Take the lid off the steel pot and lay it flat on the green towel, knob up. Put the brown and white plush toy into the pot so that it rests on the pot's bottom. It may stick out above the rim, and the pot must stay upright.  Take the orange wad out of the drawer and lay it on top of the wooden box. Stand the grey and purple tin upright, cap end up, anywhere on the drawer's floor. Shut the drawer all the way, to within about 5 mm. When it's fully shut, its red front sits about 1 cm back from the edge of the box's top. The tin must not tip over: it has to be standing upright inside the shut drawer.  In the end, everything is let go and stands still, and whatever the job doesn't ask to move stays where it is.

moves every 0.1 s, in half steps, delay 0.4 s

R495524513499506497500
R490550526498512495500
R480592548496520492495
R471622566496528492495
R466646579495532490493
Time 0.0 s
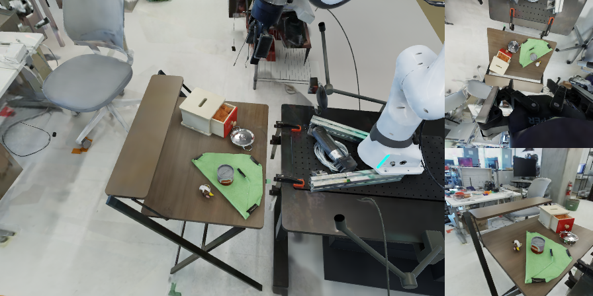C552 R524634436479598503508505400089e657562421

R464654585495534490500
R461656586495536490495
R459654587495536490500
R460654585496538488495
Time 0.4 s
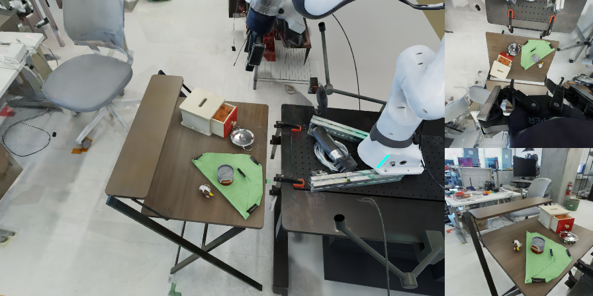C552 R522646441483598503499503400084e650562422

R456652584496538488500
R451648584495538490494
R447648585495536490500
R448648583493536489494
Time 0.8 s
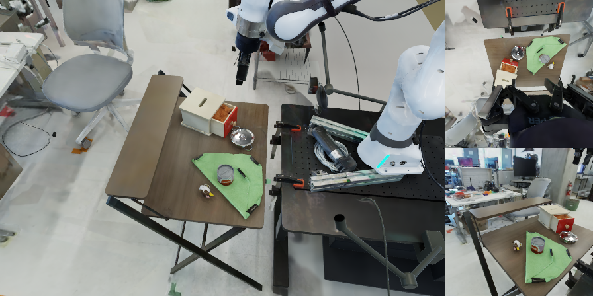C552 R518669453489599503482501402078e634562425

R446646580493536491500
R451638569496526494500
R454630560497516497500
R458622550498508499500
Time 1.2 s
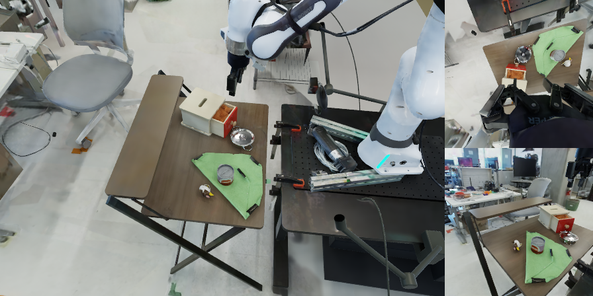C552 R515692465497600502465501406072e616568431

R462616545
R466598539
R470582534
R474550522
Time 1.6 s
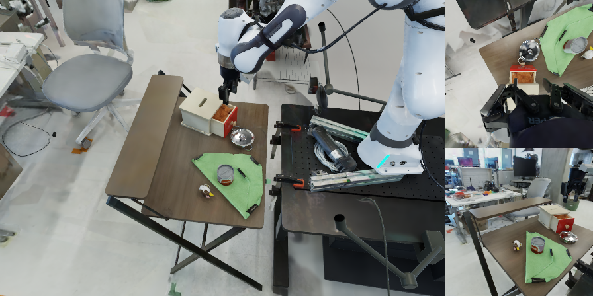C552 R511713474501600501455501411069e599578437

R476524512
R481506506
R482498502
R487496501
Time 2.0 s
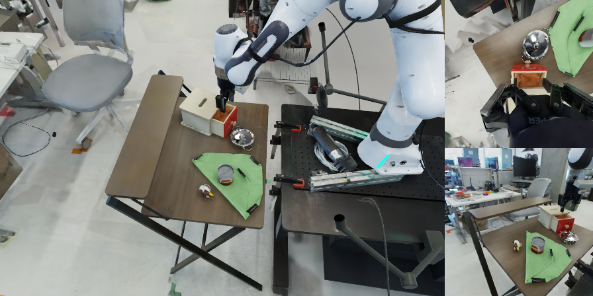C552 R509727479502600501453502412069e590586440

R489498500
R493500502
R495500502
hold
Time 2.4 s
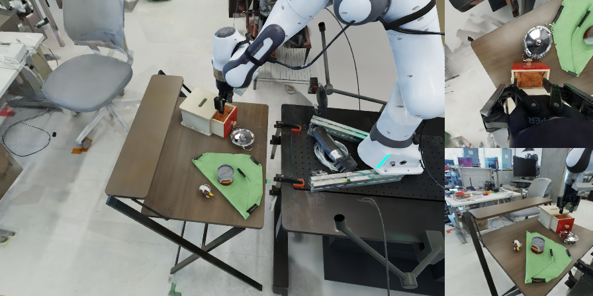C552 R507729480502600501453502412069e588588441

hold
hold
hold
hold
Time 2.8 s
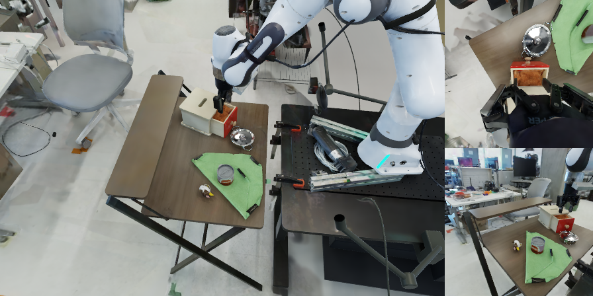C552 R506729480500600500453500412069e588589442

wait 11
R499524497
R495546496
R495564496
R491576496
R490572498
R490564498
R491542501
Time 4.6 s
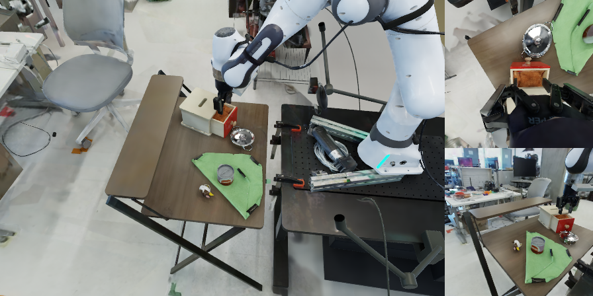C552 R506732480501600500453500412070e587590442

R491522501
R491508501
R491500501
R494500500501500503460
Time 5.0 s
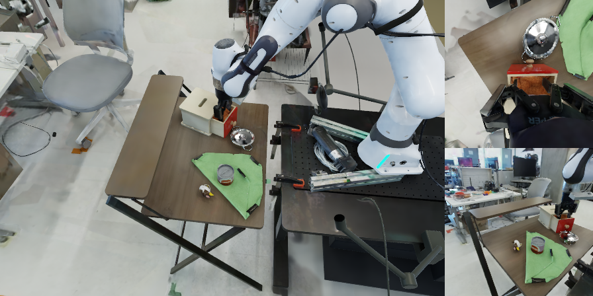C552 R506742479501600500453500412070e583596443

R496502499499500502460
R499504497499500502460
R501504498500500500460
R501504498500498500460
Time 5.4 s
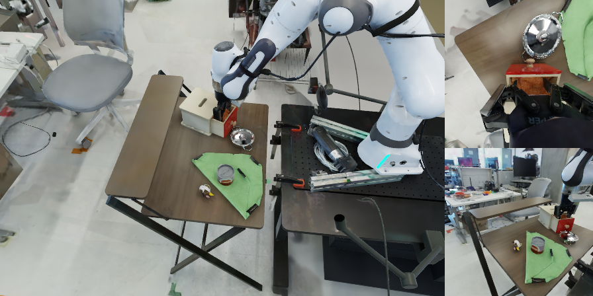C552 R505743480501600500453500412068e581597444

R503504499500498500460
R503502499500498500460
R503502499500500500460
hold
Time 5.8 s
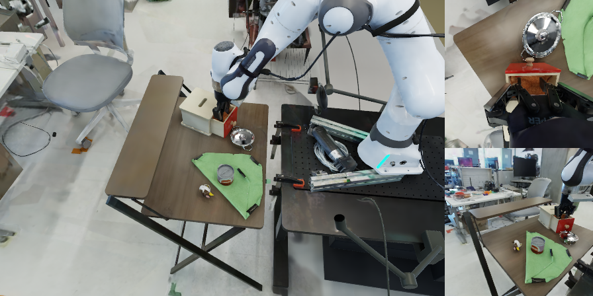C552 R505743480500600500453500412052e581597444

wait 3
R515496493
R526494488
R536490484
R544486478
R539486481
R532486484
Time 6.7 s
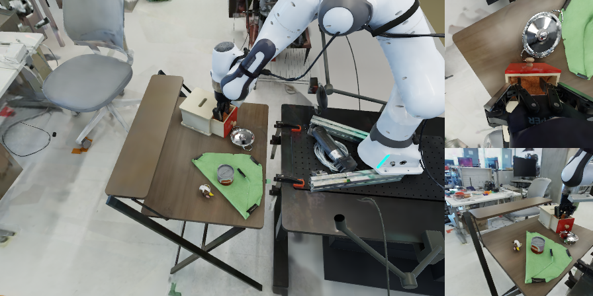C552 R505744480500600500454500411052e581597444

R523486489
R518486492
R515486493
R513486494
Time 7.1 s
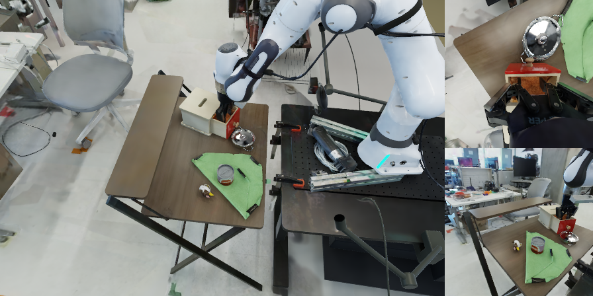C552 R508744478499600500454500411052e582596444

R512488496
R508488496
R503490499
R500492500
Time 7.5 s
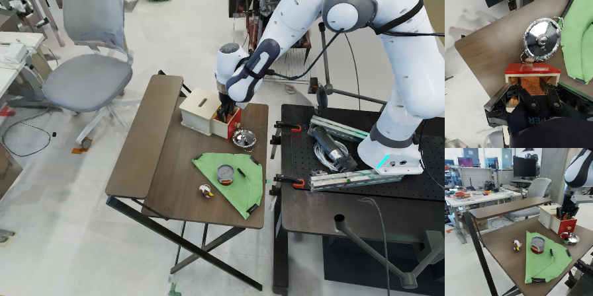C552 R509743477500600500454500411052e583595443

R497496501
hold
hold
hold
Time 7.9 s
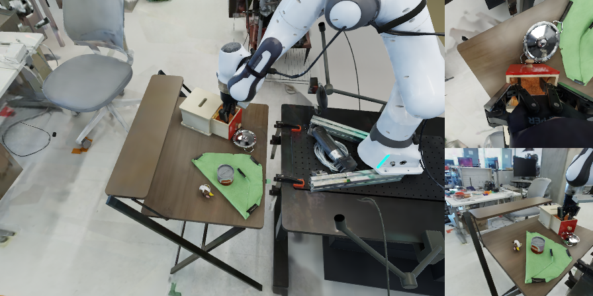C552 R511742477500600500453500412052e584593443

hold
hold
hold
hold
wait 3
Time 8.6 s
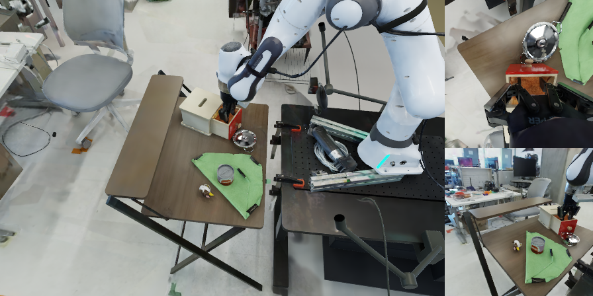C552 R511742476500600500454500411052e584593443

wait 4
R497482501
R497462501
R497432501
R501406498
R503380497
R508362496
R496366505
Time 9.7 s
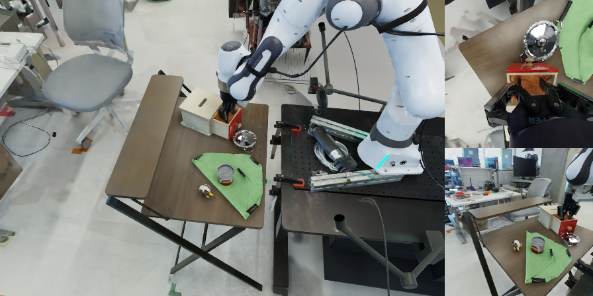C552 R510740477500600500454500411052e585592442

R484376513
R449418532
R419456551
R400488563
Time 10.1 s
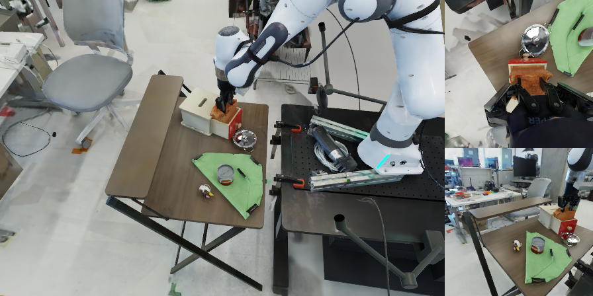C552 R507725478499600500453499412052e590586440

R391510568
R407534559
R428546550
R454552536
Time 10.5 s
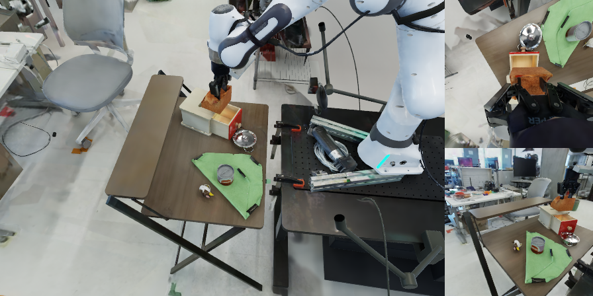C552 R500711481498600499453498412052e593583439

R473550526
R485534518
R491518514
R494506511
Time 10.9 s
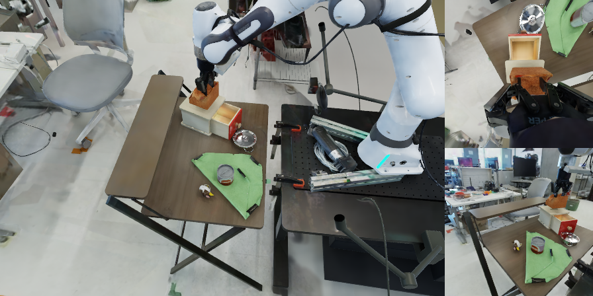C552 R488713487499600500453500412052e585592442

R496500509
R499500508
R500502504
hold
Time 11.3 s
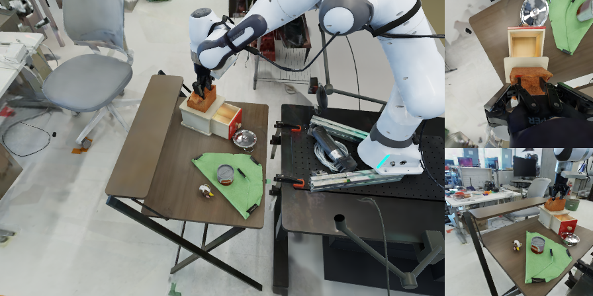C552 R486718489500600500454500411052e582597444

R501504498
hold
hold
hold
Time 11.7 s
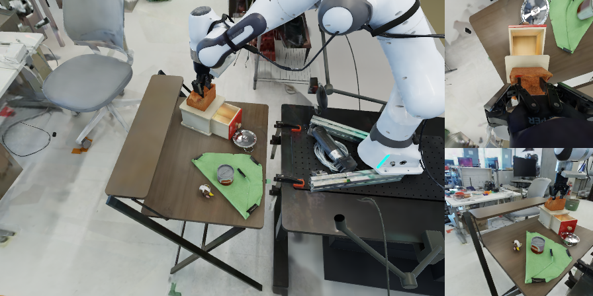C552 R486718490500600500453500412052e582597444

hold
hold
R502498501500500500525
R502500501500500500525
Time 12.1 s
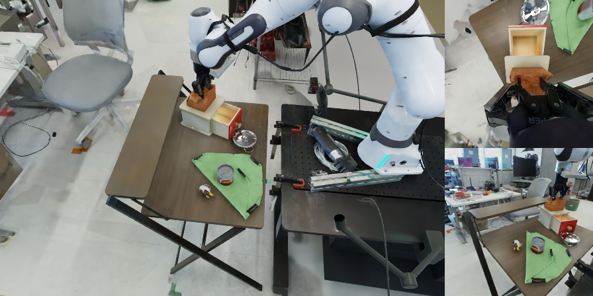C552 R485718490500600500454500411052e582598445

R502498501500500500525
R502498501500500500518
R503470499500496500509
R503440499500492500500
R514436456500488500500
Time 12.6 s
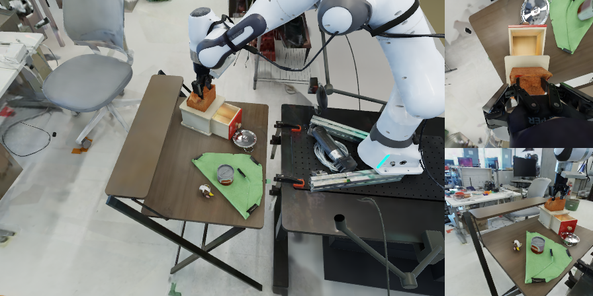C552 R485718490500600500454500411063e582597445

R528442414500482500500
R544468365498478499500
R561494331498476499500
R570508319500476500506
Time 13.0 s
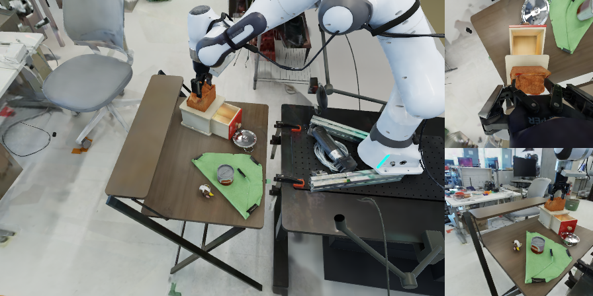C552 R485716490500600500454500411077e582596444

R574516320501478503506
R575524327503478503507
R575532334502480505500
R573550344502480505500
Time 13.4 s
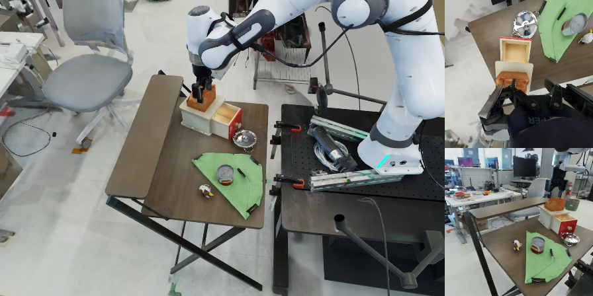C552 R487711473501600499463500407077e586589439

R570568353502480505500
R564582364502480505500
R557590370500482504500
R546594389500486504505
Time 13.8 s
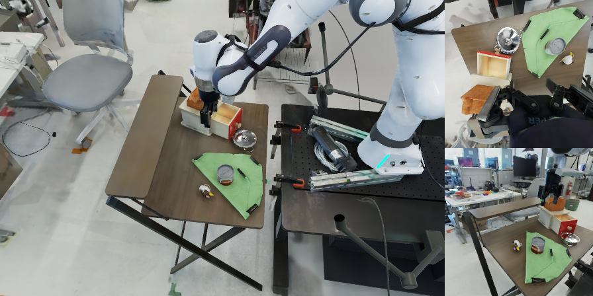C552 R495716446502600499474500403085e590584430

R537598407500492504505
R526586435502496505500
R519572454
R511546476
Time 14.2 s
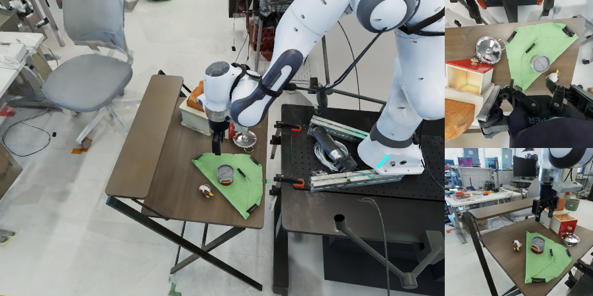C552 R503728424502600499484500401085e589584424

R505522493
R500506504
R497500507
R497500507
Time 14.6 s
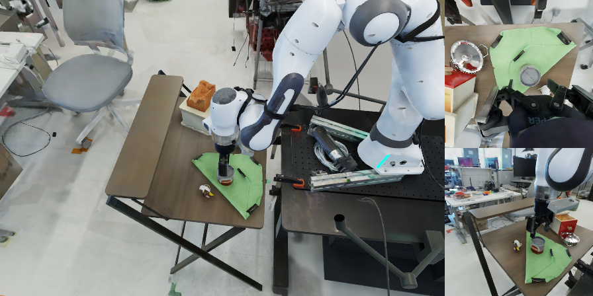C552 R507740412502600499487500401089e584589420

R499500508
R502500507
R506500502
R506500500
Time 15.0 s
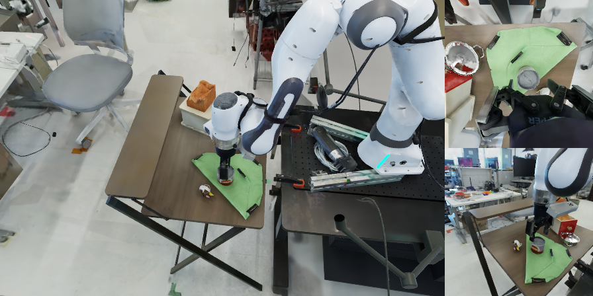C552 R507742411502600499487500401089e583590419

R505500498
R504498500
hold
R502496501
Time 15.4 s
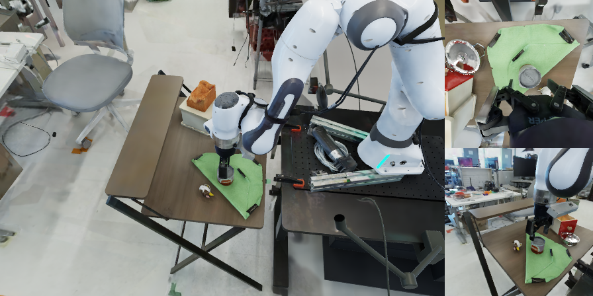C552 R507742412500600500487500401089e583590418

R500496500
R500496500
R500496500
hold
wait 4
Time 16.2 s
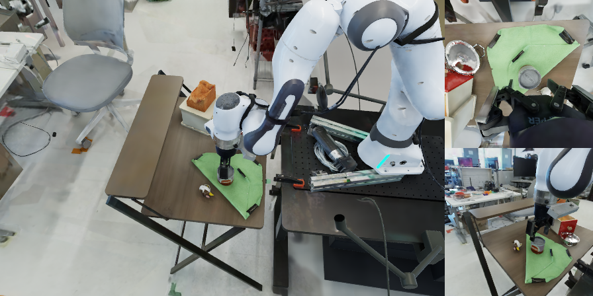C552 R507742412500600501487500401089e583590418

R501512498
R499524497
R499532497
R497538497
R494534498
R491528496
R488522498
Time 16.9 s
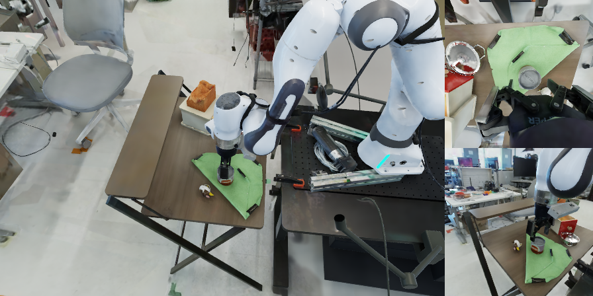C552 R508742412500600501487501401089e583590418

R486516497
R486514497
R486514497
R488514498499500502460
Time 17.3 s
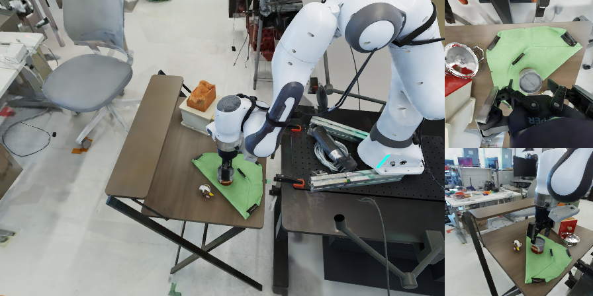C552 R509745412501600501487501401089e582591418

R488514498500500500460
R492510499500500500460
R494504498500500500460
R498500499500500500460
R503500499498500499460
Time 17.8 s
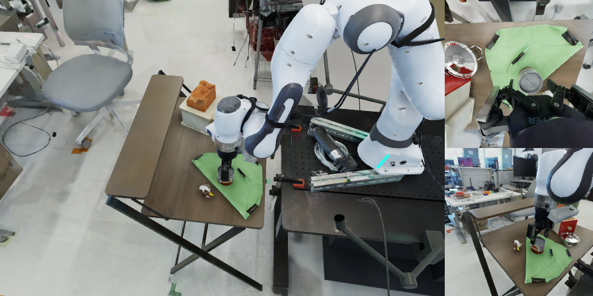C552 R508746412500600500487500401082e581592418

R503500499498500499460
R503500499498500499460
R503478499498504499490
R503456499498506499490
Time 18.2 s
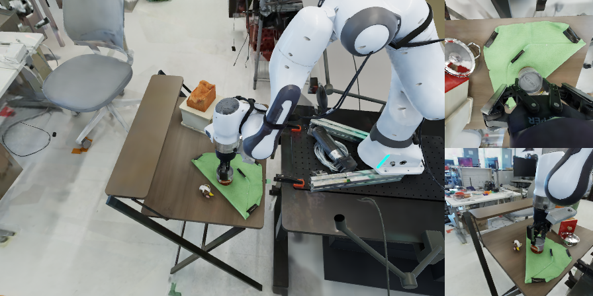C552 R507747412500600500487500401065e580593418

R504418506498510499490
R506384513499514497490
R514366548499520497490
R520362582500522496490
R529382622500524496490
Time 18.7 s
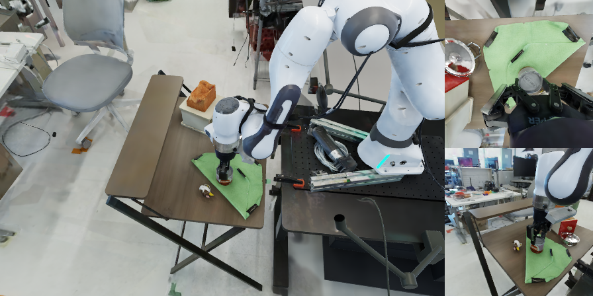C552 R506746412499600500486500401065e581592418

R535402646498524495490
R535426656495522496490
R534442656495520496490
R529462652494518498490
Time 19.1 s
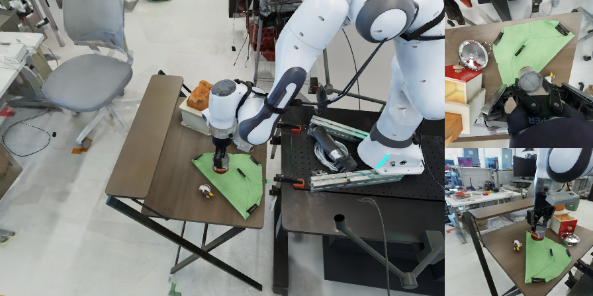C552 R503731418498600501478501402065e588585420

R523474645494518498490
R515484638494516498490
R508490633494516498490
R504500615494512498490
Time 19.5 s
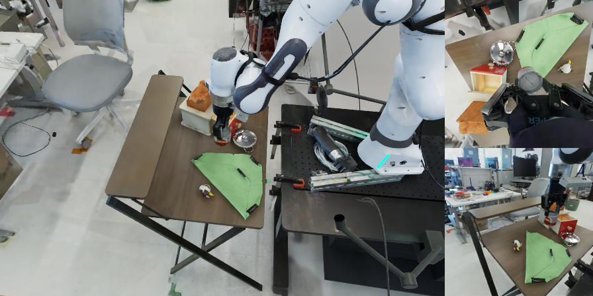C552 R505721443499600502465502406065e593580427

R501510594494508498490
R502518569494504498490
R504524553494500498490
R502516529494498498490
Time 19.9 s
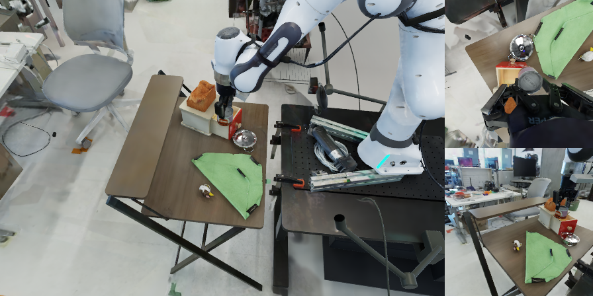C552 R507719465499600503456502410065e594580434

R501508513494498498490
R499498504494498498490
R498494499494498500490
R501492498494498500490
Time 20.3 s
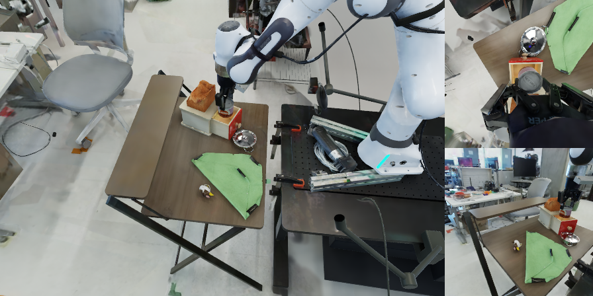C552 R508722477499600503453502412065e592583438

R501492496494498498490
R503494499
R503494499
R502496501
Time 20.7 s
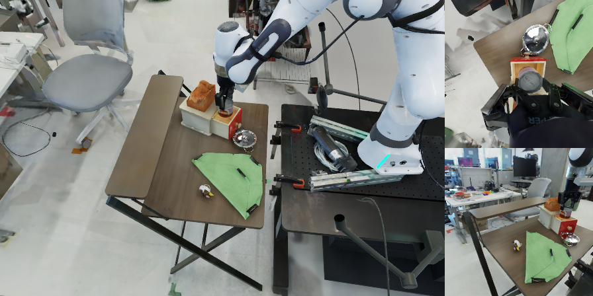C552 R507723479500600502453502412065e591584439

hold
hold
hold
hold
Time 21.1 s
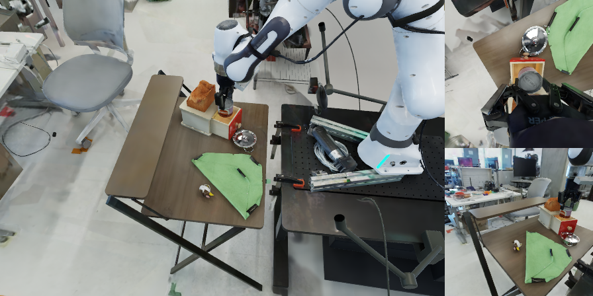C552 R507723478500600500453500412065e591584439

R500512500
R498526499
R497544501
R496560500
R492578504
R487592506
R485592505
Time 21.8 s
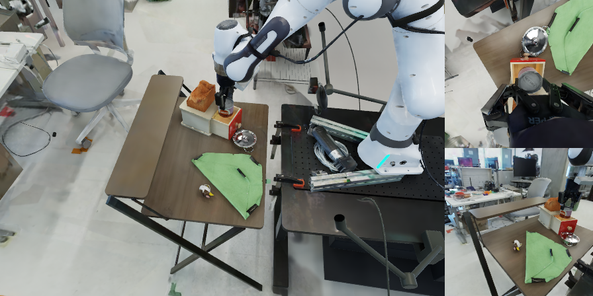C552 R508723478501600500453500412065e591585440

R483588504502500505490
R482574502502500507490
R482560502502500507490
R482540502500498506490
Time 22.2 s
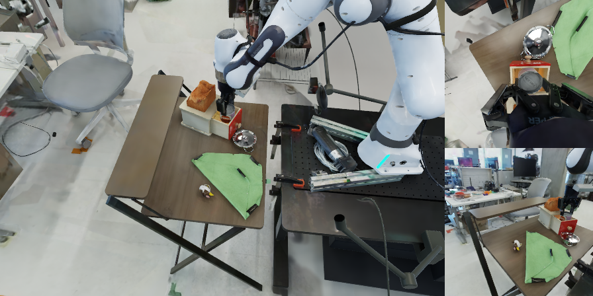C552 R509733478503600499453501412065e587589441

R482522502
R482512502
R485506501
R485506499
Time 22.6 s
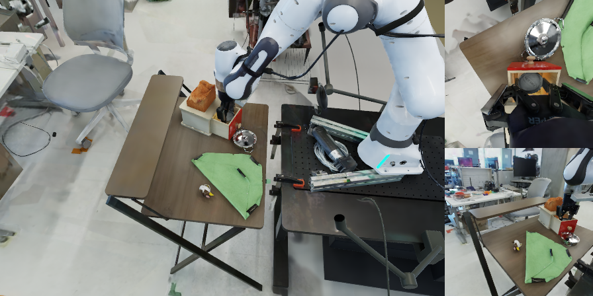C552 R509743478503600500453501412065e583595442

R488508498
R490508498
R494508500
R497506501
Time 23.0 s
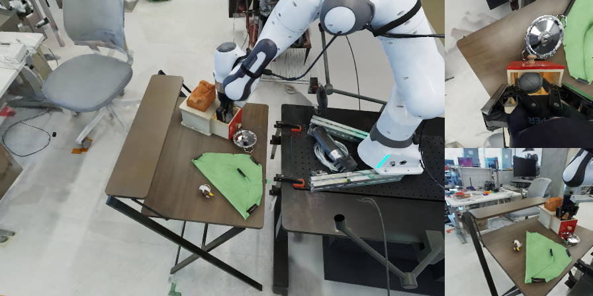C552 R509744479502600499454500411065e582596443

hold
hold
hold
hold
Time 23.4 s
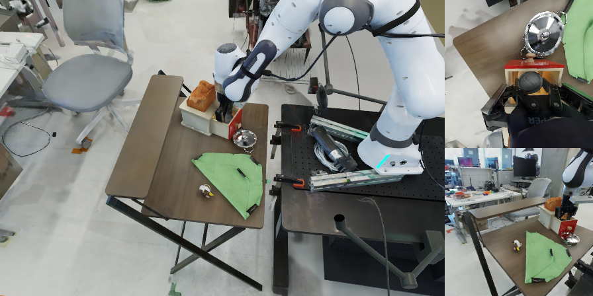C552 R507745478500600500454500411065e581597443

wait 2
R501498498500500500514
R501498498500500500505
R501498498500500500505
hold
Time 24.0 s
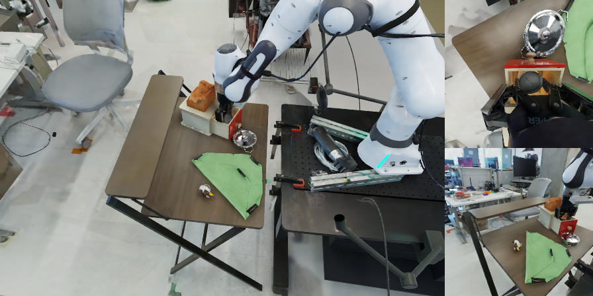C552 R507745479500600500454500411065e581597444

R503476499
R503454499
R508424496
R514400492
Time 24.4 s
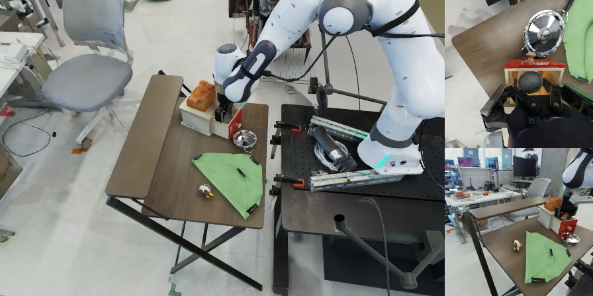C552 R507745479500600500454500411069e581597444

R552406475506500507480
R588420458511500515480
R627450441518500526460
R653472427522502534468
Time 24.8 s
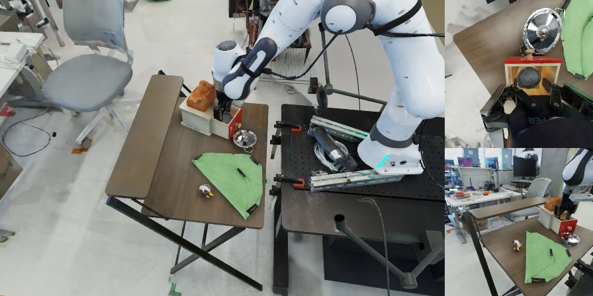C552 R505741479498600500454499411069e583595443

R648510429520502531460
R630540438516502525469
R584564459509504516473
R541580477503504510483
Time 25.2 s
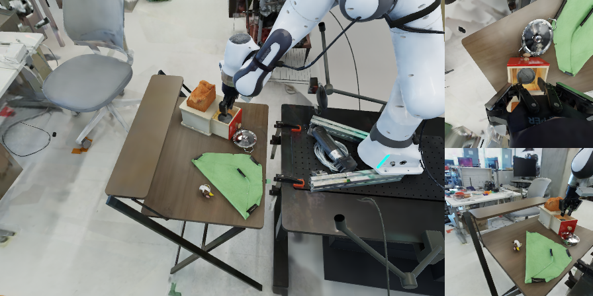C552 R511731476487599505454499411042e590586440

R498568499500504504492
R473554515
R453534523
R441520525
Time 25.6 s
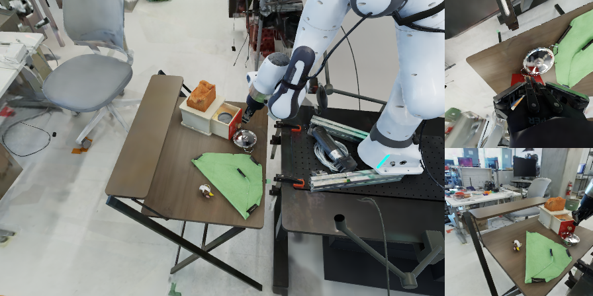C552 R528737468475596513455501411005e592583438

R436512527
R438512528
R432512532
R429512535
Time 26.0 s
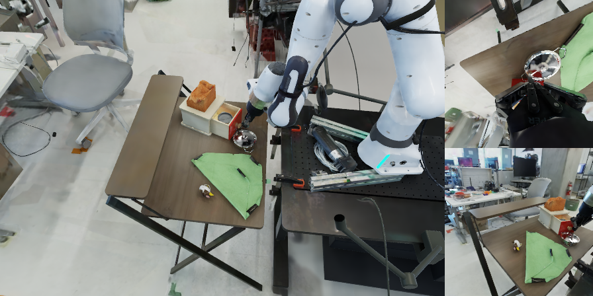C552 R526744469474595514455501411001e587589440

R427514537
R426514538
R435516536
R443516532
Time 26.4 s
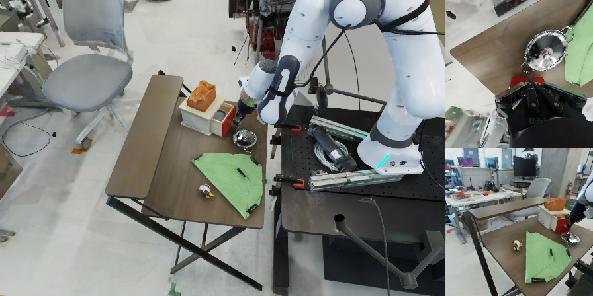C552 R517745474472595515454500411001e584592442

R464516523
R480514514
R493512508
R500510504
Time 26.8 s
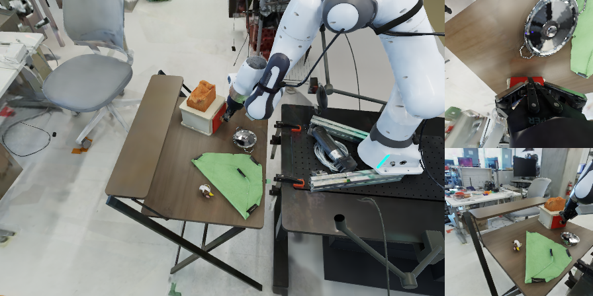C552 R506745478472595514453499412001e582596443

R500506504
R500502504
hold
hold
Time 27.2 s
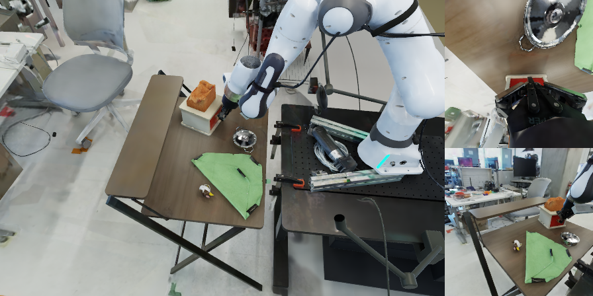C552 R503746480473595514453499412001e581598444

hold
hold
R520478486496498492518
R541458475494492483518
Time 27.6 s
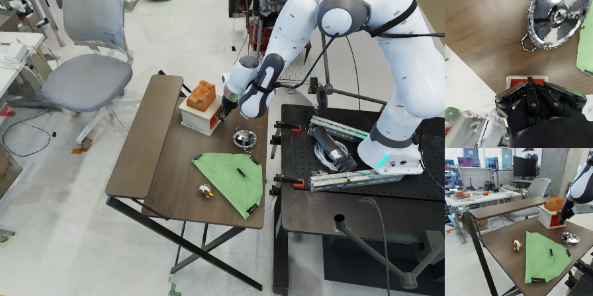C552 R503747481474596514455500411001e581599444

R575454443487486472540
R602450415482480461534
R622466390482478461540
R630482376484476464536
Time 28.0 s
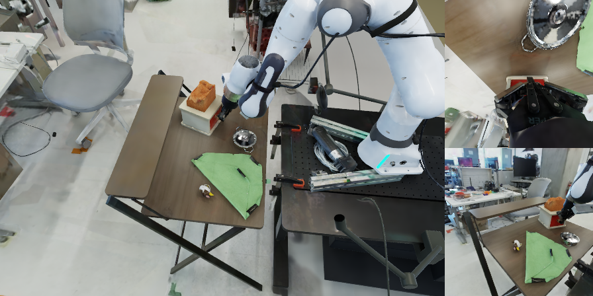C552 R504747481476596513455500411008e581598444

R614498389488482476527
R596510408492488486518
R567506440496492494509
R543498465
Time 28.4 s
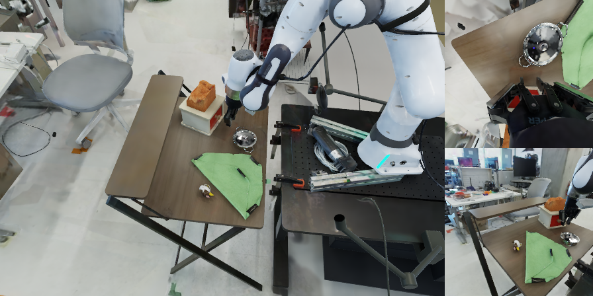C552 R514743472492600505461501408044e585591442

R522488481
R514484486
R511484487
R511486487
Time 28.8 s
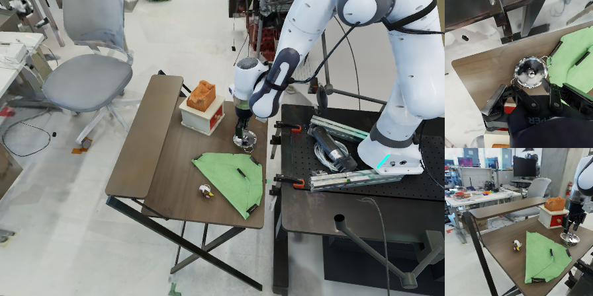C552 R526746460502600501466501406067e587588438

R509490488
R505496493
hold
hold
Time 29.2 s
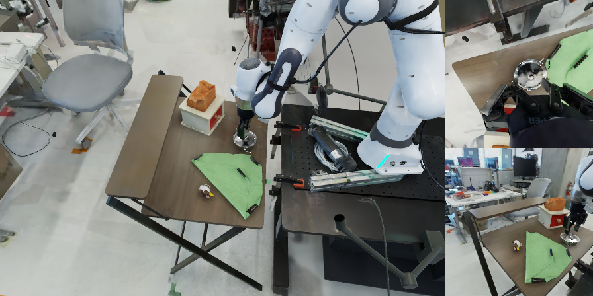C552 R527745459501600501466501406067e588587438

R497504501
R495504502
R495504502
R495504502
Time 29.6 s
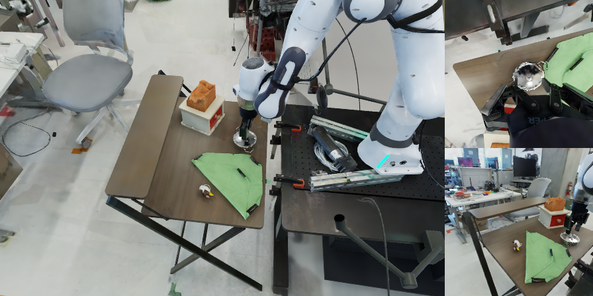C552 R529744458500600501467501406067e590585437

R495504502
R496504500
R496504500
R496504500
R496504500
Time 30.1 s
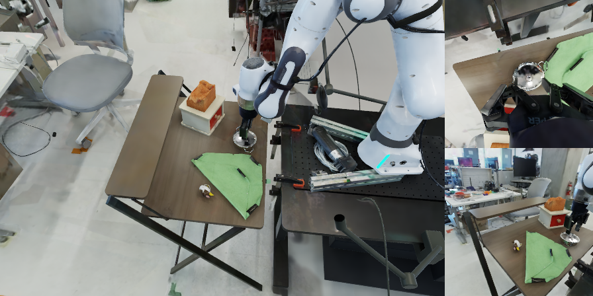C552 R529744458500600500467500406067e590585437

R497504501
R497504501
hold
hold
hold
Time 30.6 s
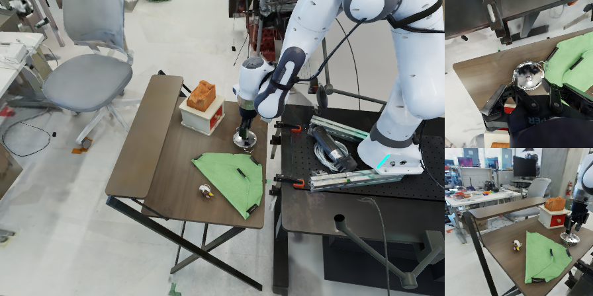C552 R528744458500600500467500406067e590585437

hold
hold
hold
R501514498500500500480
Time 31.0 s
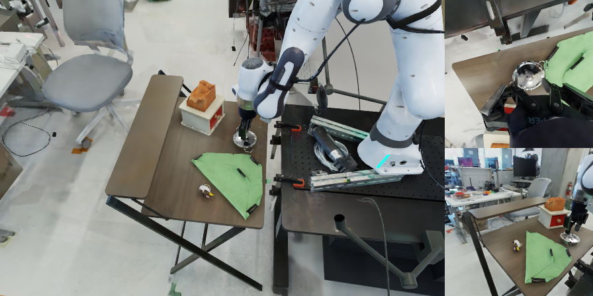C552 R528744458500600500467500406067e589586437

R499528497500500500480
R499536497500500500482
R498540499500500500492
R497530501
R495518502
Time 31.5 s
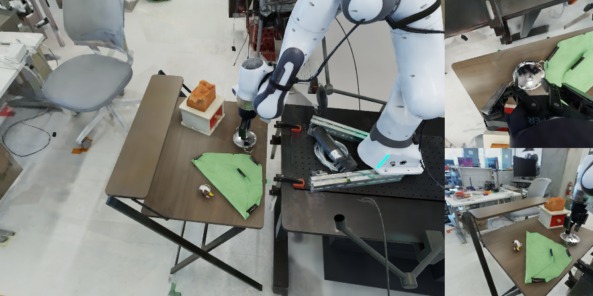C552 R528745458500600500467500406059e589586438

R495508502
R495502502
R497500503501500503460
R497500501499500502460
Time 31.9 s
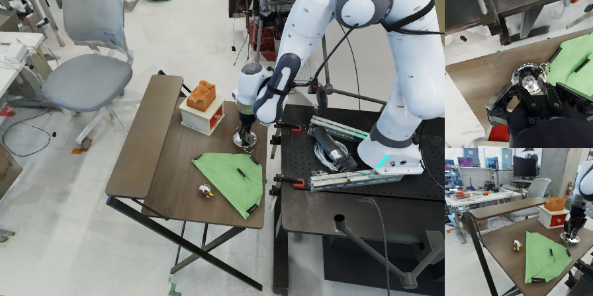C552 R529750457501600500467500406046e586589438

R499502502499500502460
R500502500499500502467
R502502501500500500476
R502502501500500500484
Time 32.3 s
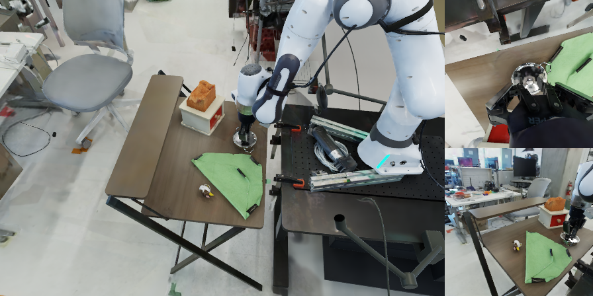C552 R528750458501600500467500406039e585590438

R503502499500500500484
R503502499500500500484
R500480500
R496458499
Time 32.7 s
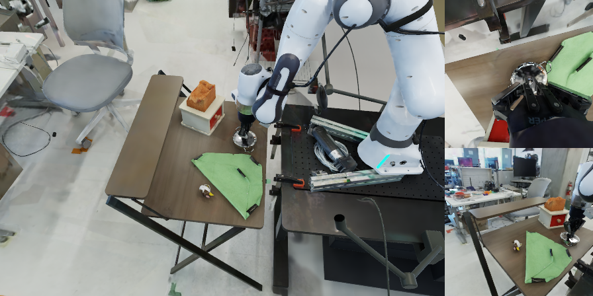C552 R527750458500600500467500406017e586590438

R493440467
R490424434
R497432383
R505448344
R511464323
R516474320500504494490
R516478327501506496490
R512480336501506496490
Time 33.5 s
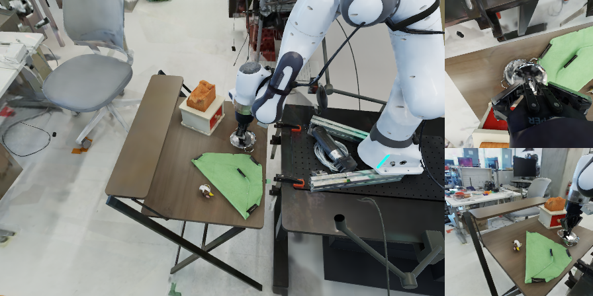C552 R524744450498600500469499405017e588587434

R512486349503506497490
R508492358503506497490
R509520397503506497490
R506546434503506497490
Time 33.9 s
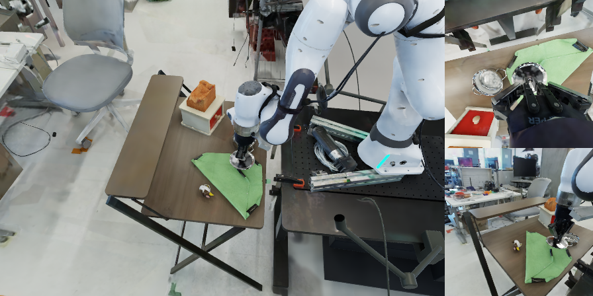C552 R523743422499600499469499405017e588584421

R502562473503506497490
R495568496504506500490
R492560504504506501490
R492548504502506501490
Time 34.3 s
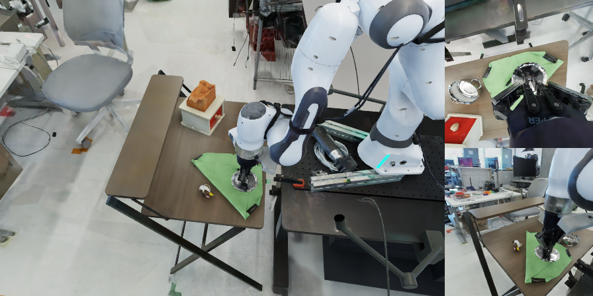C552 R525744400499600499470498405017e588585411

R490528503
R489512500
R489500500
R491498501
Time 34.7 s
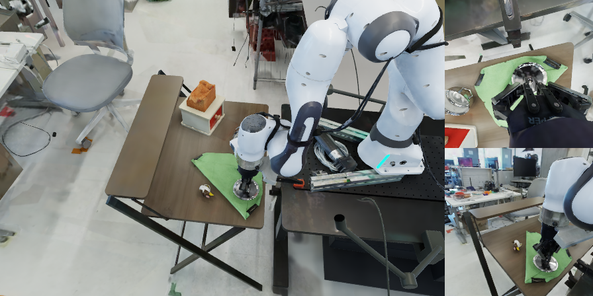C552 R526753398500600499469499405017e583591408

R493498502
R493498502
R496498500
hold
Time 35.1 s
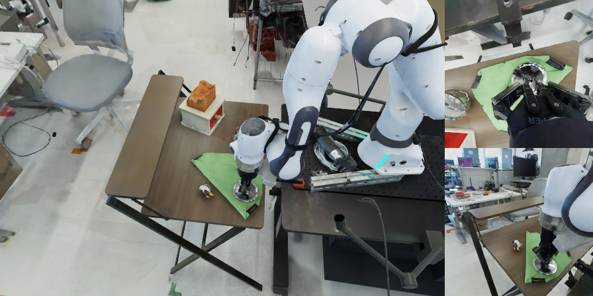C552 R526756398500600499469499405017e581594408

hold
hold
hold
hold
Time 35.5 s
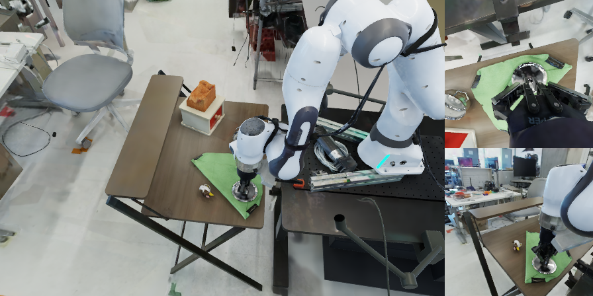C552 R525756398500600499467499406017e581594408

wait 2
R503500499503498499520
R502500501503498499520
R500500500503498499520
R500498500500500500511
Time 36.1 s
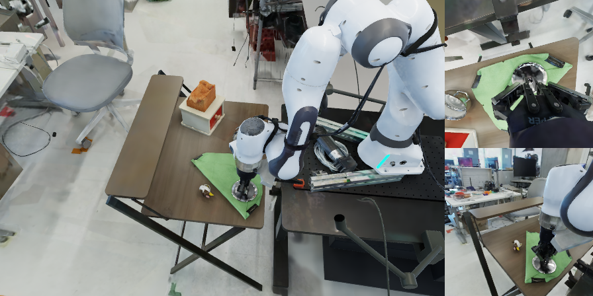C552 R525756398500600499466499406017e581594408

R500468500
R499440502
R472412500500504500511
R447392499500504500511
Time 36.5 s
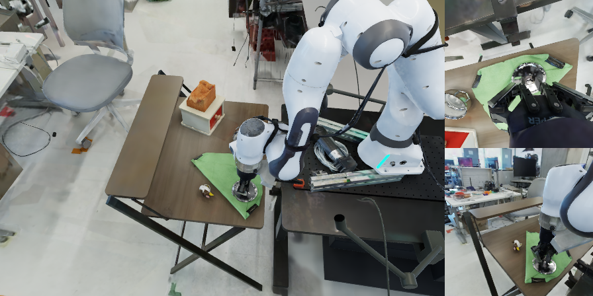C552 R525756398500600500467500406036e582593407

R401414497500506500530
R365444494500506500521
R350484495500506500532
R348516496500504500523
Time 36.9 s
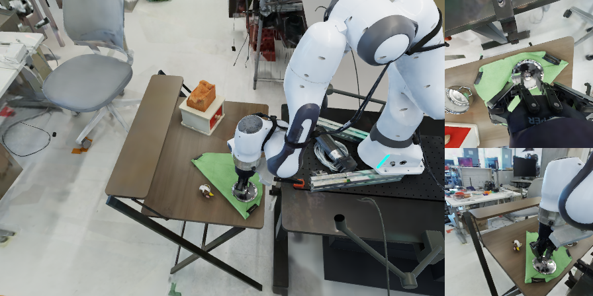C552 R523750398500600500466500406043e583591407

R374542495500502500514
R396554497498502499505
R432546498
R460532500
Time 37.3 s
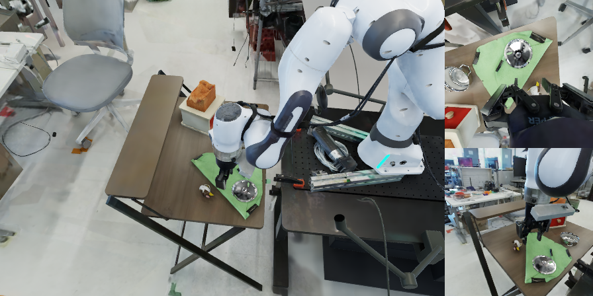C552 R505739397500600500463500407071e585590408

R479518499
R488508498
R494504498
R497502497
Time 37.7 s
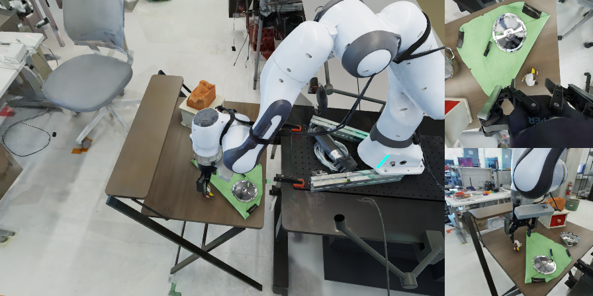C552 R492744397500600501462501407081e578599407

R497504497
R500504496
R500504496
R501502496
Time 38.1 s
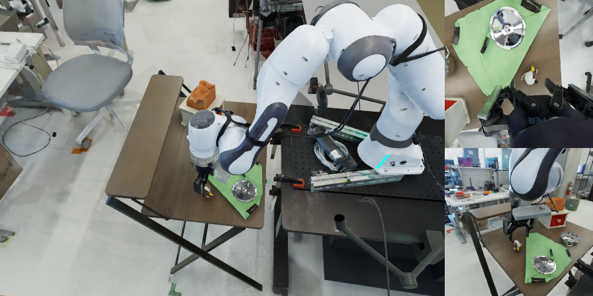C552 R490745397500600501462501407081e576601407

hold
hold
hold
hold
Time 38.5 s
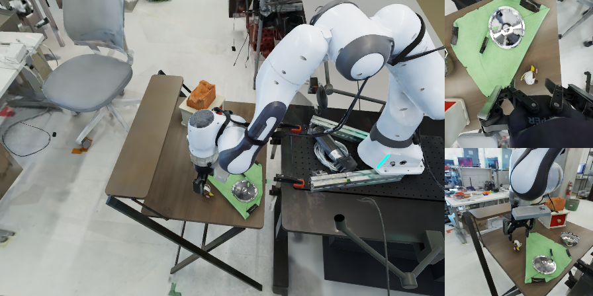C552 R489745397500600500462500408081e576602408

hold
R497514497
R494530493
R494542493
R494550493
R493548495
R493544497
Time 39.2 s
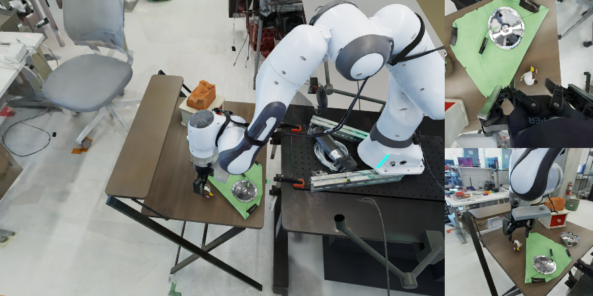C552 R490746397500600500462500408081e575602408

R490530498
R490518498
R488508498
R490502498
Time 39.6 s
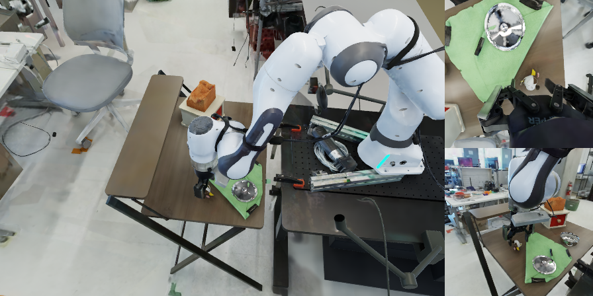C552 R490752396502600500462501407081e574606407

R490502498500500504460
R492502499500500504460
R494504498499500504460
R496504499499500502460
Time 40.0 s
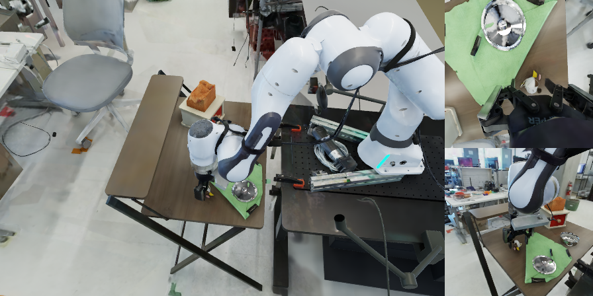C552 R490755396502600500462501407081e572608407

R500502500500500500460
R500500500500500500460
R500498500500500500461
R500498500500500500471
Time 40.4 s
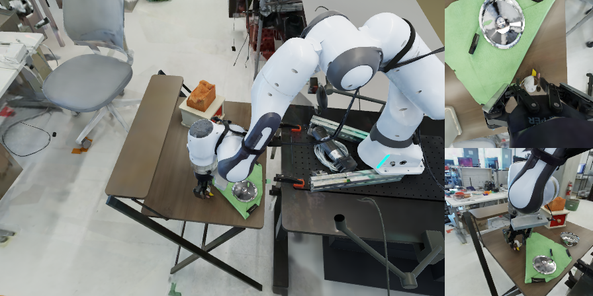C552 R489755396500600500462500407054e572608407

R500500500500498500477
R500500500500498500477
R500474500500500500477
R500450500
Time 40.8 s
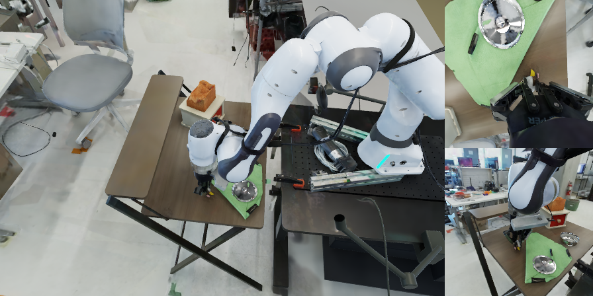C552 R489755396500600500462500408024e572609407

R513420518
R527394536
R565410582
R597432622502500494490
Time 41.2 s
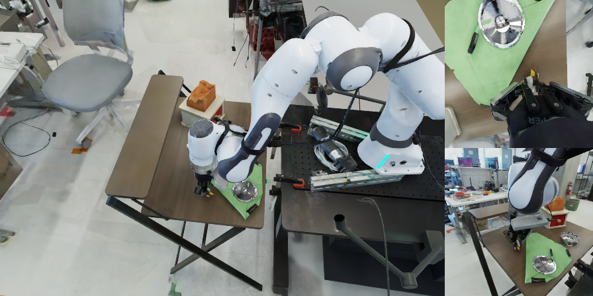C552 R489755396500600500462500407024e573608407

R622458653503500493490
R631474662
R632482661
R630482655
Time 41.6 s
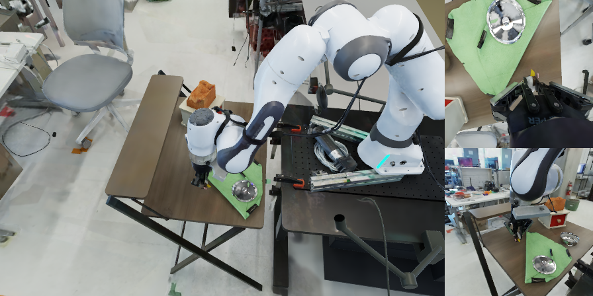C552 R488745401498600500462499407024e576601410

R627480650
R623476646
R612480629
R600484614
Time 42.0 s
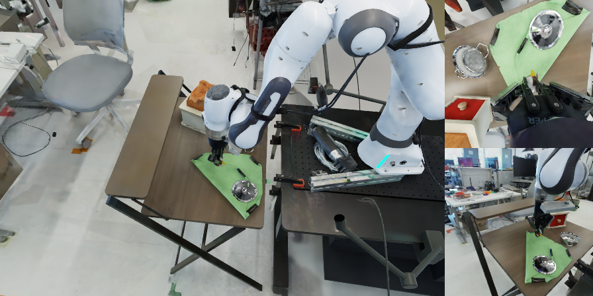C552 R502743425500600501462501407023e581593419

R581502581
R566518559
R546536526
R530552505
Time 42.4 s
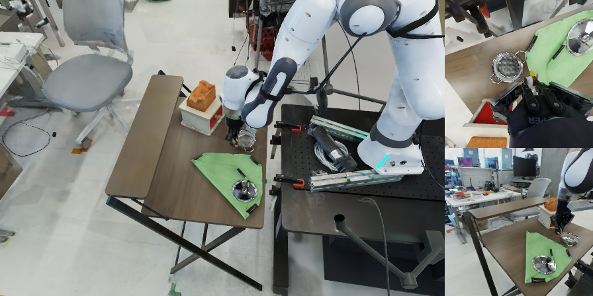C552 R517743448501600501462501407023e585588430

R518556492
R513558488
R507540492
R501522496
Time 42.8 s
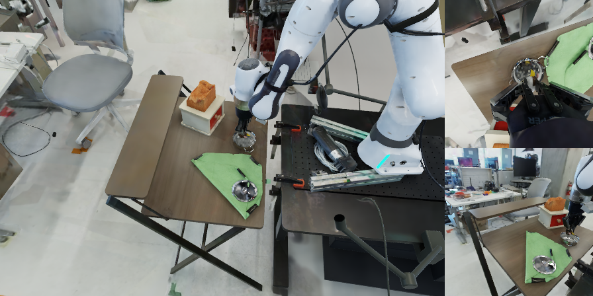C552 R526746459501600501462501407023e587588436

R496506500
R496498500
R497498501
hold
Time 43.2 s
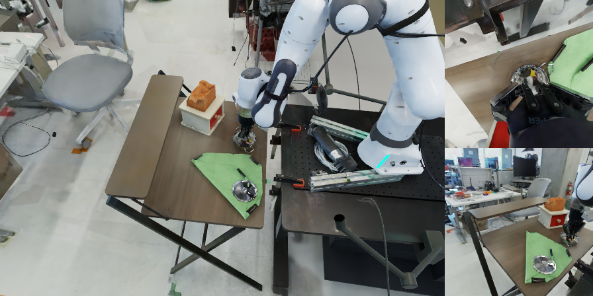C552 R528754458501600501463501407023e583592437

hold
hold
hold
hold
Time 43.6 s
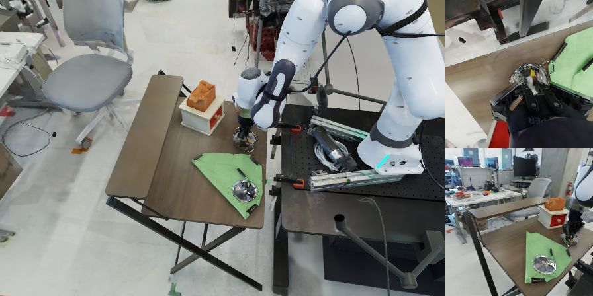C552 R527754458500600501462501407023e583593438

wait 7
R503500499500500500522
R503500499500500500522
R500498500500500500522
R500498500500500500514
R500468500500500500505
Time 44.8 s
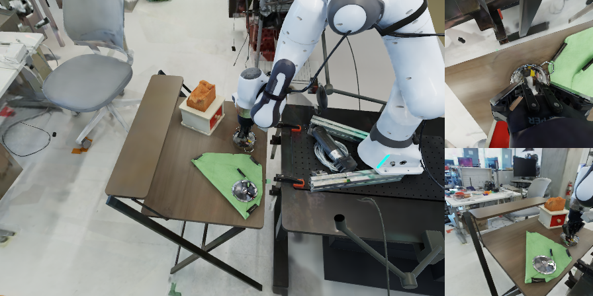C552 R528754458500600500462500407023e583593438

R500440500
R497398501500500500509
R500364500498500499509
R499340502499500497525
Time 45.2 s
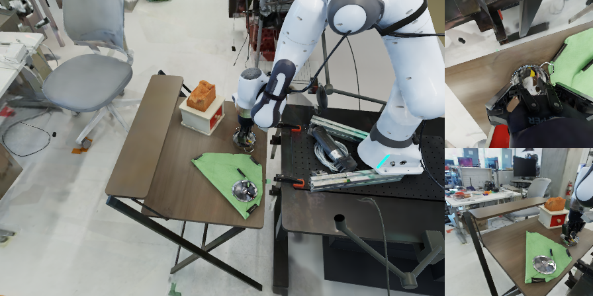C552 R528754458500600500462500407045e583592438

R501328503500500496518
R504350500501498496524
R509376499501498496515
R516424497502500494506
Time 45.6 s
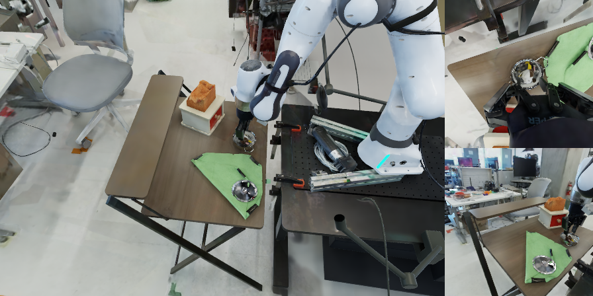C552 R525744458498600500462499407056e588586437

R520462499502500494500
R519486501502500494500
R516496502505500493500
R514496503504500495500
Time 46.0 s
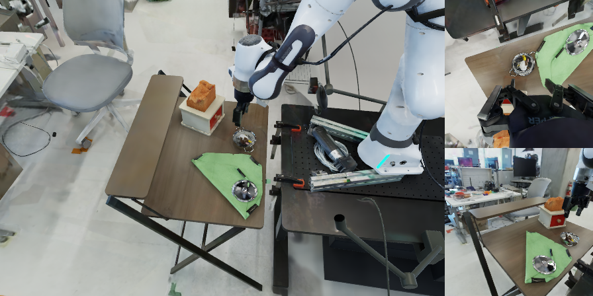C552 R522723459497600499462498407081e601576433

R509494504504500495500
R507492503
R504492501
R502492501
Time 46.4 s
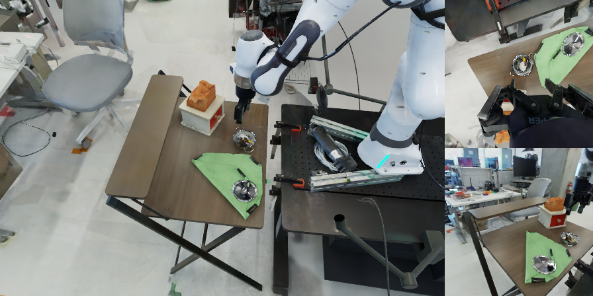C552 R524721458498600499463498407081e603574433

R500494500
hold
hold
hold
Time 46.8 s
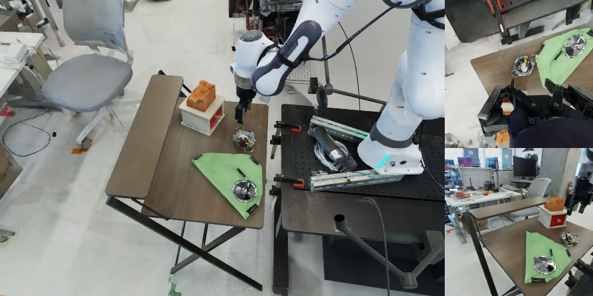C552 R525720459500600500463500407081e604573432

hold
hold
hold
hold
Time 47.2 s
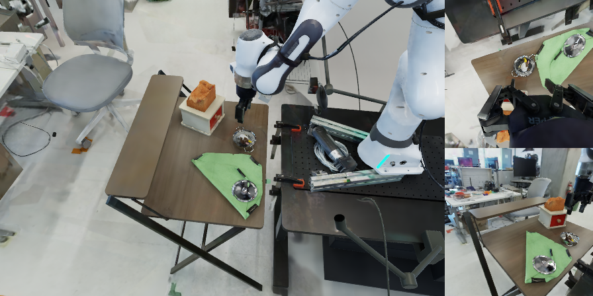C552 R525719459500600500462500407081e604573432

hold
hold
hold
hold
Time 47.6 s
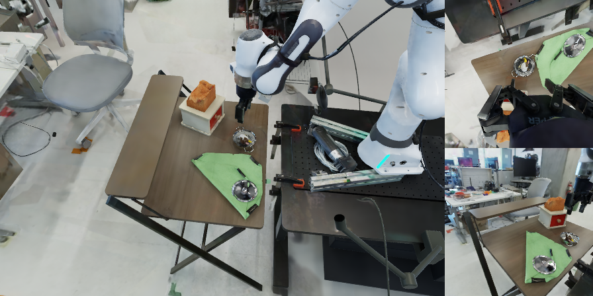C552 R525719459500600500462500407081e604573432

hold
hold
hold
hold
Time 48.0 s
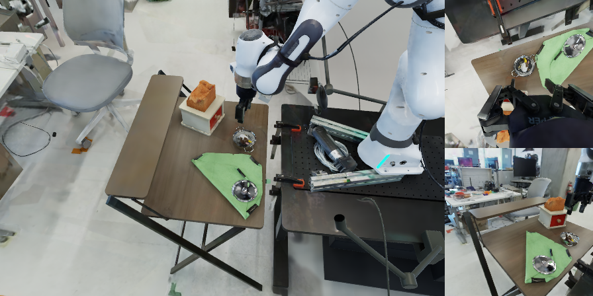C552 R525719459500600500462500407081e604573432

done
